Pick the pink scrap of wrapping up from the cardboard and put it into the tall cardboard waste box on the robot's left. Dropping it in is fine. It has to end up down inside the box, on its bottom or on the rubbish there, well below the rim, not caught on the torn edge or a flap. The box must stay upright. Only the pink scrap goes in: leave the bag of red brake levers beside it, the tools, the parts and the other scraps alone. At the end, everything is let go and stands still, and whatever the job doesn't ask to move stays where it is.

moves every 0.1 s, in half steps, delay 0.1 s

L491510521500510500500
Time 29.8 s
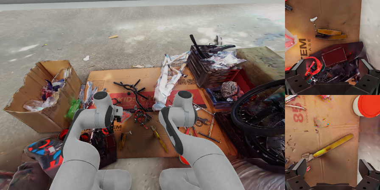C550 R546702352498600498498497400085e547614236 L442699351500600498503498400085e447615234

L483522544500518500500
L472534567500528500500
L464548584497534500500
L462554593493536502500
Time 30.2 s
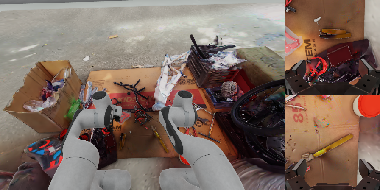C550 R546702352498600498498497400085e547614236 L440700356500600502495502400085e446614237

L463560597492536503500
L466560600492538503500
L467558599494538503500
L466558597494538503500
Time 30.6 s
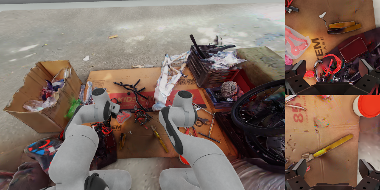C550 R546702352498600498498497400085e547614236 L435707368501600502478502402085e444609252

L464558596494538503500
L464558593494536503500
L464562593494538503500
L466564594496538502500
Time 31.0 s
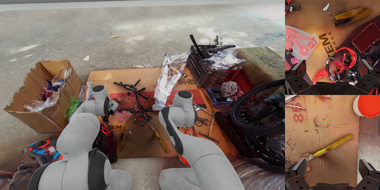C550 R546702352498600498498497400085e547614236 L430714380501600501461501408085e443607268

L469566591496536502500
L470568593497536500500
L473570593497536500500
L474570591497536497500
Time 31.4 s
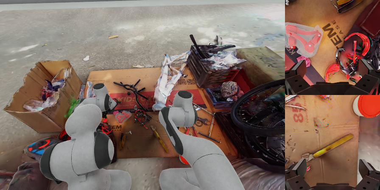C550 R546702352498600498498497400085e547614236 L424721391499600501445500417085e442608284

L476574590497536497500
L476576590497536497500
L474578588499534499500
L471582586499534499500
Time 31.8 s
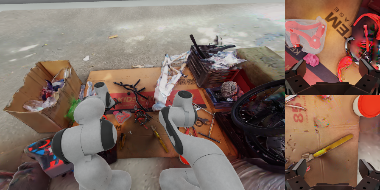C550 R546702352498600498498497400085e547614236 L421730402499600500431500428085e442612298

L470584581499534499500
L471582577497532497500
L479566560498524496500
L486560553498518496500
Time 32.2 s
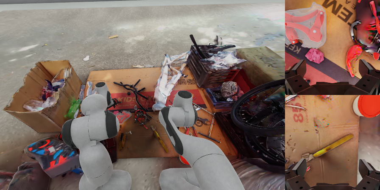C550 R546702352498600498498497400085e547614236 L417739411498600500420498440085e442617311

L490552546501514496500
L493548540501512496500
L494544536501510496500
L495542531501508496500
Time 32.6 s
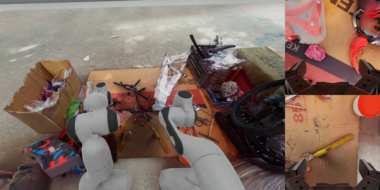C550 R546702352498600498498497400085e547614236 L415745416498600500416498446085e441622318

L497538530501506496500
L498536526501506496500
L498534526500506494500
L498532526500506494500
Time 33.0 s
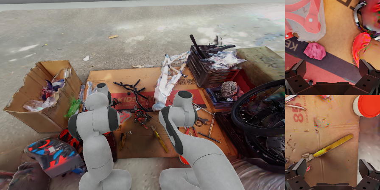C550 R546702352498600498498497400085e547614236 L414749418498600500414498448085e441624321

L496532524500506494500
L499528521501504496500
L502524516
L503520514
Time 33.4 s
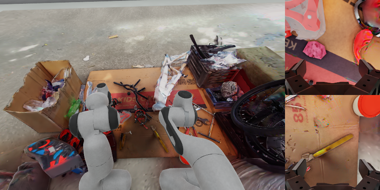C550 R546702352498600498498497400085e547614236 L413751420498600500414498450085e440626323

L503518511
L503516511
L503516511
L502516510
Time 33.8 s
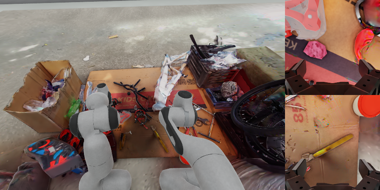C550 R546702352498600498498497400085e547614236 L413751420498600500413499450085e440626323

L500512508
L500508506
L500502503
hold
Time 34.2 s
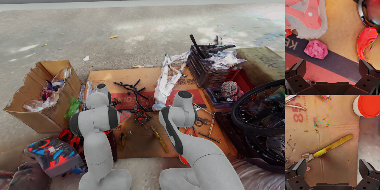C550 R546702352498600498498497400085e547614236 L413753421500600500413500451085e439628325

L501494499
L500494497
L500496497
L501496496
L501496496
L501496496
L501496496
L501496496
L501496496
L501496496
L501496496
L501496496
L501496496
L501498496
L501498496
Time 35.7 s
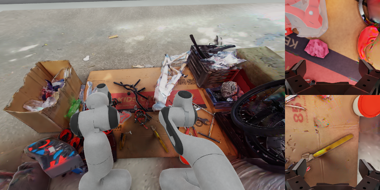C550 R546702352498600498498497400085e547614236 L413753422500600500413500451085e439628325

L500498494
L500500494
L500500494
L501500496
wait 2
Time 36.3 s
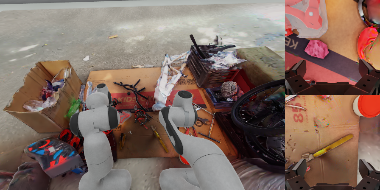C550 R546702352498600498498497400085e547614236 L413753422500600500413500451085e439628324

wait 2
L519514509
L537526519
L550550525
L555570530
L540570530
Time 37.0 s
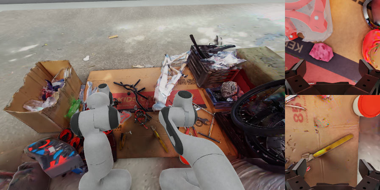C550 R546702352498600498498497400085e547614236 L418754422501600500412501452085e440628325

L523578530
L511576529
L504572531503494503500
L502564532503494503500
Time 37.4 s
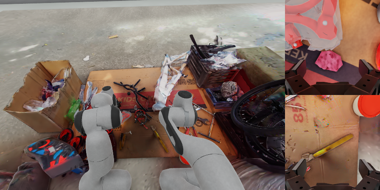C550 R546702352498600498498497400085e547614236 L423762422501600499412500453085e441631328

L501556534503494503500
L501550534503494500500
L502544532503496500500
L501542531
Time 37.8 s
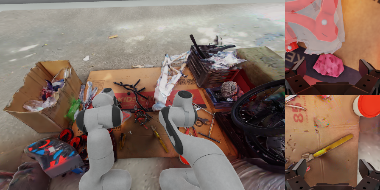C550 R546702352498600498498497400085e547614236 L423768422501600498412500452085e441634331

L501542531
L499542530504496501500
L499540530504496501500
L498534528504496501500
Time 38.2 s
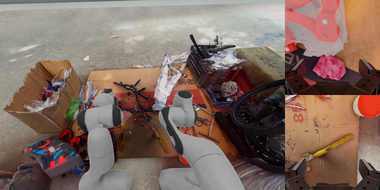C550 R546702352498600498498497400085e547614236 L423771422500600498412500453085e441636333

L498530528504496501500
L498524528504496501500
L498522528504496501500
L498522528
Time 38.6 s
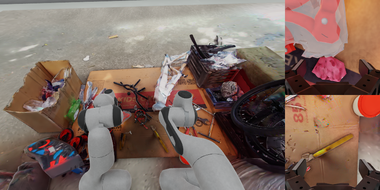C550 R546702352498600498498497400085e547614236 L423772422500600498412499453085e441637333

L498522528
L499522524
L499518518
L500512511
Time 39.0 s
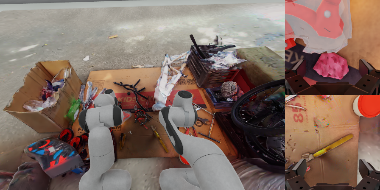C550 R546702352498600498498497400085e547614236 L423774425500600500412500452085e441638335

L500502506
L500496500
L500492497
L500492494
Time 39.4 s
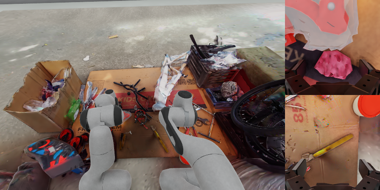C550 R546702352498600498498497400085e547614236 L423776426500600500413500451085e441640336

L500492494
L500494494
L501494493
L501494493
L503494494
L503494494
L501494493
L501496493
L500496492
L501498493
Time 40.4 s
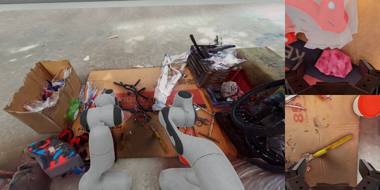C550 R546702352498600498498497400085e547614236 L423775427500600501413500451085e441640336

L500500494
hold
hold
hold
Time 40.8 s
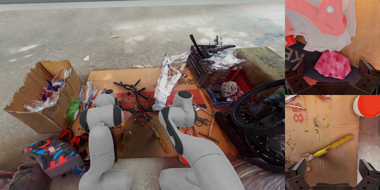C550 R546702352498600498498497400085e547614236 L423775426500600500413500451085e441639335

hold
hold
L499500501500500500460
L499500501500500500460
L499500501500500500460
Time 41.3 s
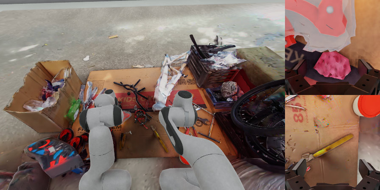C550 R546702352498600498498497400085e547614236 L423775426500600500413500451074e441639335

L500500503500500500460
L500504500499500499460
L499504499499500499460
L500504500500500500460
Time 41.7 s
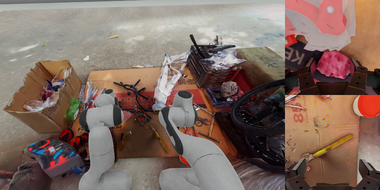C550 R546702352498600498498497400085e547614236 L423774426500600500413500451054e441639335

L500504503
L500504503
L500504503
L500504503
L500504503
L500504503
L500504503
L500504503
L500504503
L500504503
L500502503
L500502503
L500502503
L500502503
L497480506
L495456509
L489418512
L482382510
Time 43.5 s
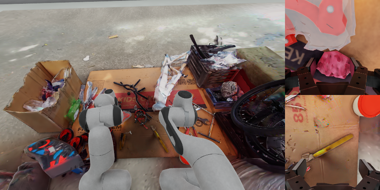C550 R546702352498600498498497400085e547614236 L423773426500600501413500451054e441638335

L473348505
L465326497500498503490
L456320491503496508490
L449324484507494513490
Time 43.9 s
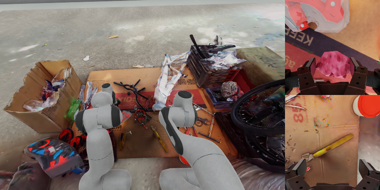C550 R546702352498600498498497400085e547614236 L420756430500600503413502450054e441632329

L444332477509492514490
L444340472507490515490
L441346466507488515490
L438348464509486517490
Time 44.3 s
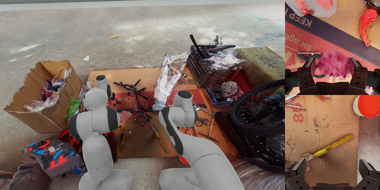C550 R546702352498600498498497400085e547614236 L412731432495599510414501449054e440623319

L432352461510486515490
L428354460510486515490
L421358455509486514490
L415362456509486514490
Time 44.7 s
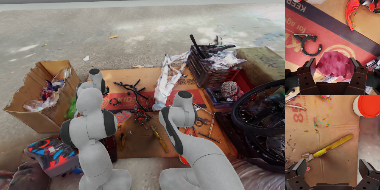C550 R546702352498600498498497400085e547614236 L403710431488598517416499445054e440617310

L407366456509484514490
L401368459510484515490
L394372460510484515490
L390378462510484515490
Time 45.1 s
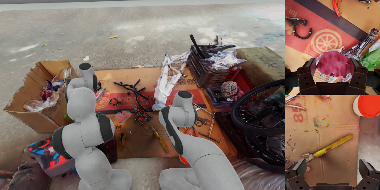C550 R546702352498600498498497400085e547614236 L389692428481595524419498441054e439613302

L383386461509484514490
L377392461509486514490
L384408462507488513490
L393422465506492511490
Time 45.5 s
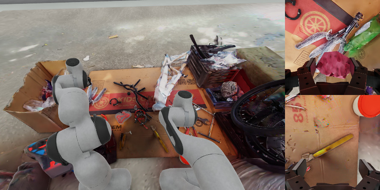C550 R546702352498600498498497400085e547614236 L373676426473592530423499436054e437612298

L404434467506492511490
L433452475503494508490
L433458478503494508490
L426460479505494510490
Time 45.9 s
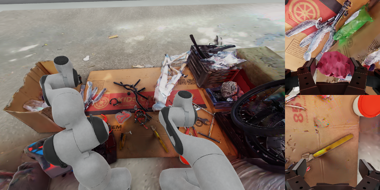C550 R546702352498600498498497400085e547614236 L360668423468589533426498433054e435612297

L409456480506494511490
L423464482503494508490
L416470484504494507490
L411474490506494508490
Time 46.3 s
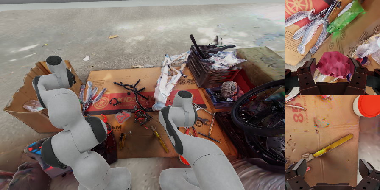C550 R546702352498600498498497400085e547614236 L350663420464587535427497432054e433612296

L401474491509494508490
L419480495506494505490
L415484494506494505490
L411484495506494505490
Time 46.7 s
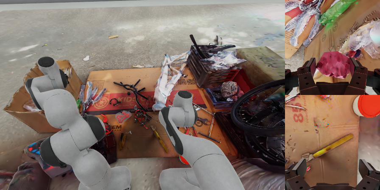C550 R546702352498600498498497400085e547614236 L338660419460584537429497430054e431613298

L401484494507494507490
L416486495506494505490
L412492494506494505490
L409494497507494507490
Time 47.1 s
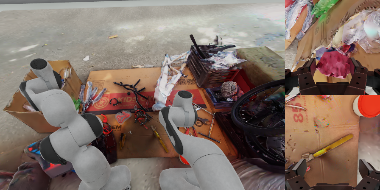C550 R546702352498600498498497400085e547614236 L327659417457581539430497428054e428615301

L399494496509494508490
L418494497507494507490
L414498495507494507490
L412500497509494505490
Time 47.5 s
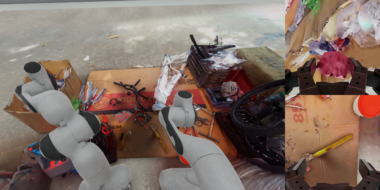C550 R546702352498600498498497400085e547614236 L315660416453578541432498426054e424617304

L401502497510494507490
L418500497506496505490
L414506498506496505490
L414508501507496507490
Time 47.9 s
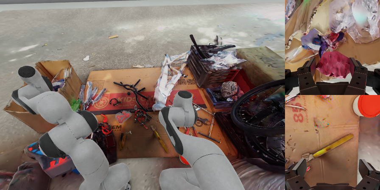C550 R546702352498600498498497400085e547614236 L303662415450575543434499425054e420621308

L405510504510494507490
L422506504507496507490
L419510504506496505490
L417512507507498504490
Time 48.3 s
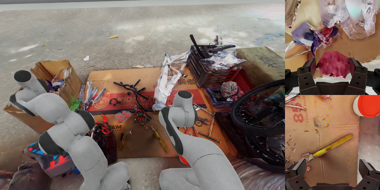C550 R546702352498600498498497400085e547614236 L292665414446572543436499423054e414625311

L412514505507498504490
L424508505506498503490
L429508505
L439504509
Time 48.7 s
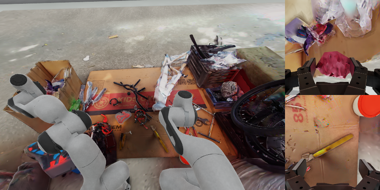C550 R546702352498600498498497400085e547614236 L282669413445571544437500422054e408631314

L448502511
L455502510
L461500507
L468496505
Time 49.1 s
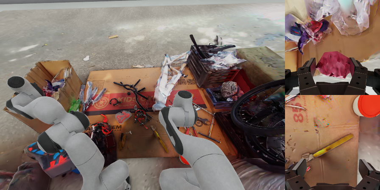C550 R546702352498600498498497400085e547614236 L275672414444570544438500422054e403637316

L473494505
L476492505
L479494505
L477494503
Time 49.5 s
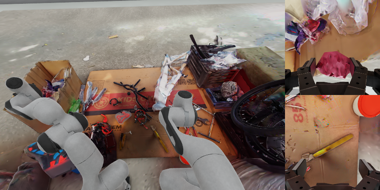C550 R546702352498600498498497400085e547614236 L271673414444570544438500422054e400640317

L482492505
L487490505
L493488504
L496486504
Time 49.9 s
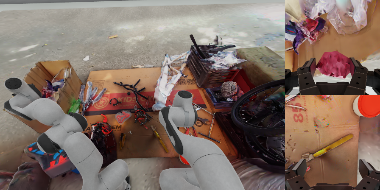C550 R546702352498600498498497400085e547614236 L269674414443570544438500421054e398642317

L497486503
L497486503
L496488502
L496494502
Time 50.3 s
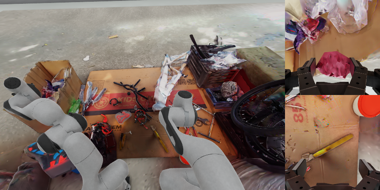C550 R546702352498600498498497400085e547614236 L269673414444570545438500422054e398643317

hold
hold
hold
hold
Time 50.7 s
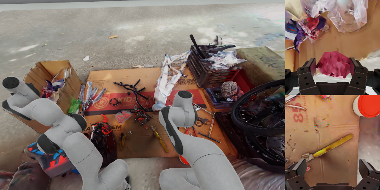C550 R546702352498600498498497400085e547614236 L268673414445570545437501422054e397644317

hold
L501496499
L501496499
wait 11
L503500497499500501531
L503500497499500501531
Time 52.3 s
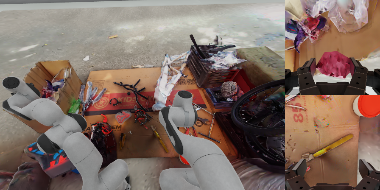C550 R546702352498600498498497400085e547614236 L268673415445570545437501422054e397644318

L503500497499500501531
L503500497500500500522
L503500497500500500510
hold
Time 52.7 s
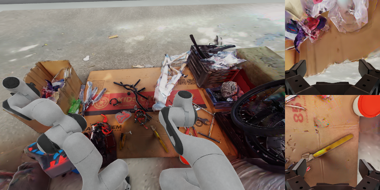C550 R546702352498600498498497400085e547614236 L268673415445570545437501422085e397644318

hold
hold
hold
hold
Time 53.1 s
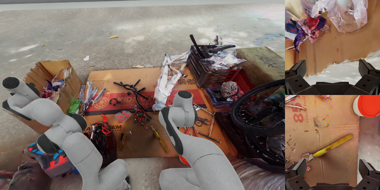C550 R546702352498600498498497400085e547614236 L268673414445570545437500422085e397643317

hold
hold
L518484490496500496500
L532466475490500490500
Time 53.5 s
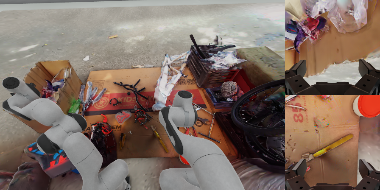C550 R546702352498600498498497400085e547614236 L269673414445570545437501422085e398642317

L554444455484500482500
L570428437478500477500
L580418427475500474500
L583418421475498474500
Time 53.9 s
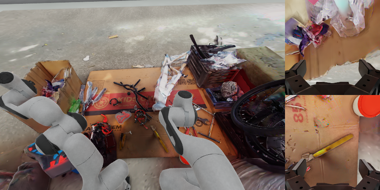C550 R546702352498600498498497400085e547614236 L276665410452577542436501423085e401637314

L576428426477496475500
L566438433477494478500
L538464454483492486500
L513482474487492493500
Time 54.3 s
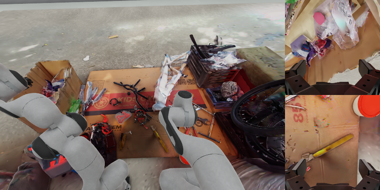C550 R546702352498600498498497400085e547614236 L289653399463586535434502425085e405629309

L495498490491490497500
L487508496493490499500
L486506498493490502500
L484504499494490503500
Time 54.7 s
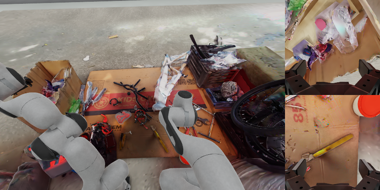C550 R546702352498600498498497400085e547614236 L291651397466588533434503425085e406628308

L484500502496492504500
L486494506
L489488506
L493484504
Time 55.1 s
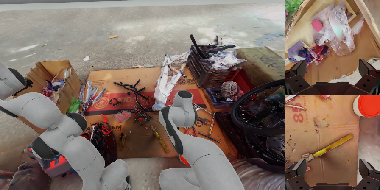C550 R546702352498600498498497400085e547614236 L290654397465589529437500422085e405629309

L499486501
L501490499
L501498499
hold
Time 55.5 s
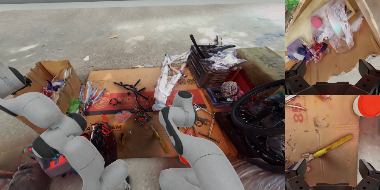C550 R546702352498600498498497400085e547614236 L289651398463588529437500422085e405630310

L503504497
L503504497
L503504497
L503504497
L503502497
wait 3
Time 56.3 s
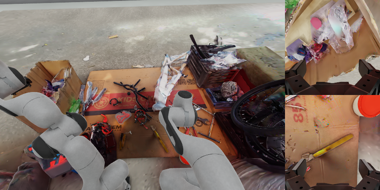C550 R546702352498600498498497400085e547614236 L289652397463588529437500422085e405630310

hold
hold
hold
hold
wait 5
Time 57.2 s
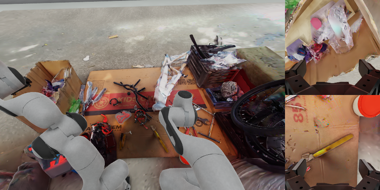C550 R546702352498600498498497400085e547614236 L289652397463588529438500422085e405630310

L500502503
hold
hold
hold
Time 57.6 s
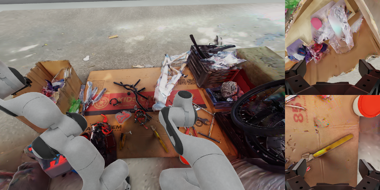C550 R546702352498600498498497400085e547614236 L289652397463588529438500422085e405630310

done
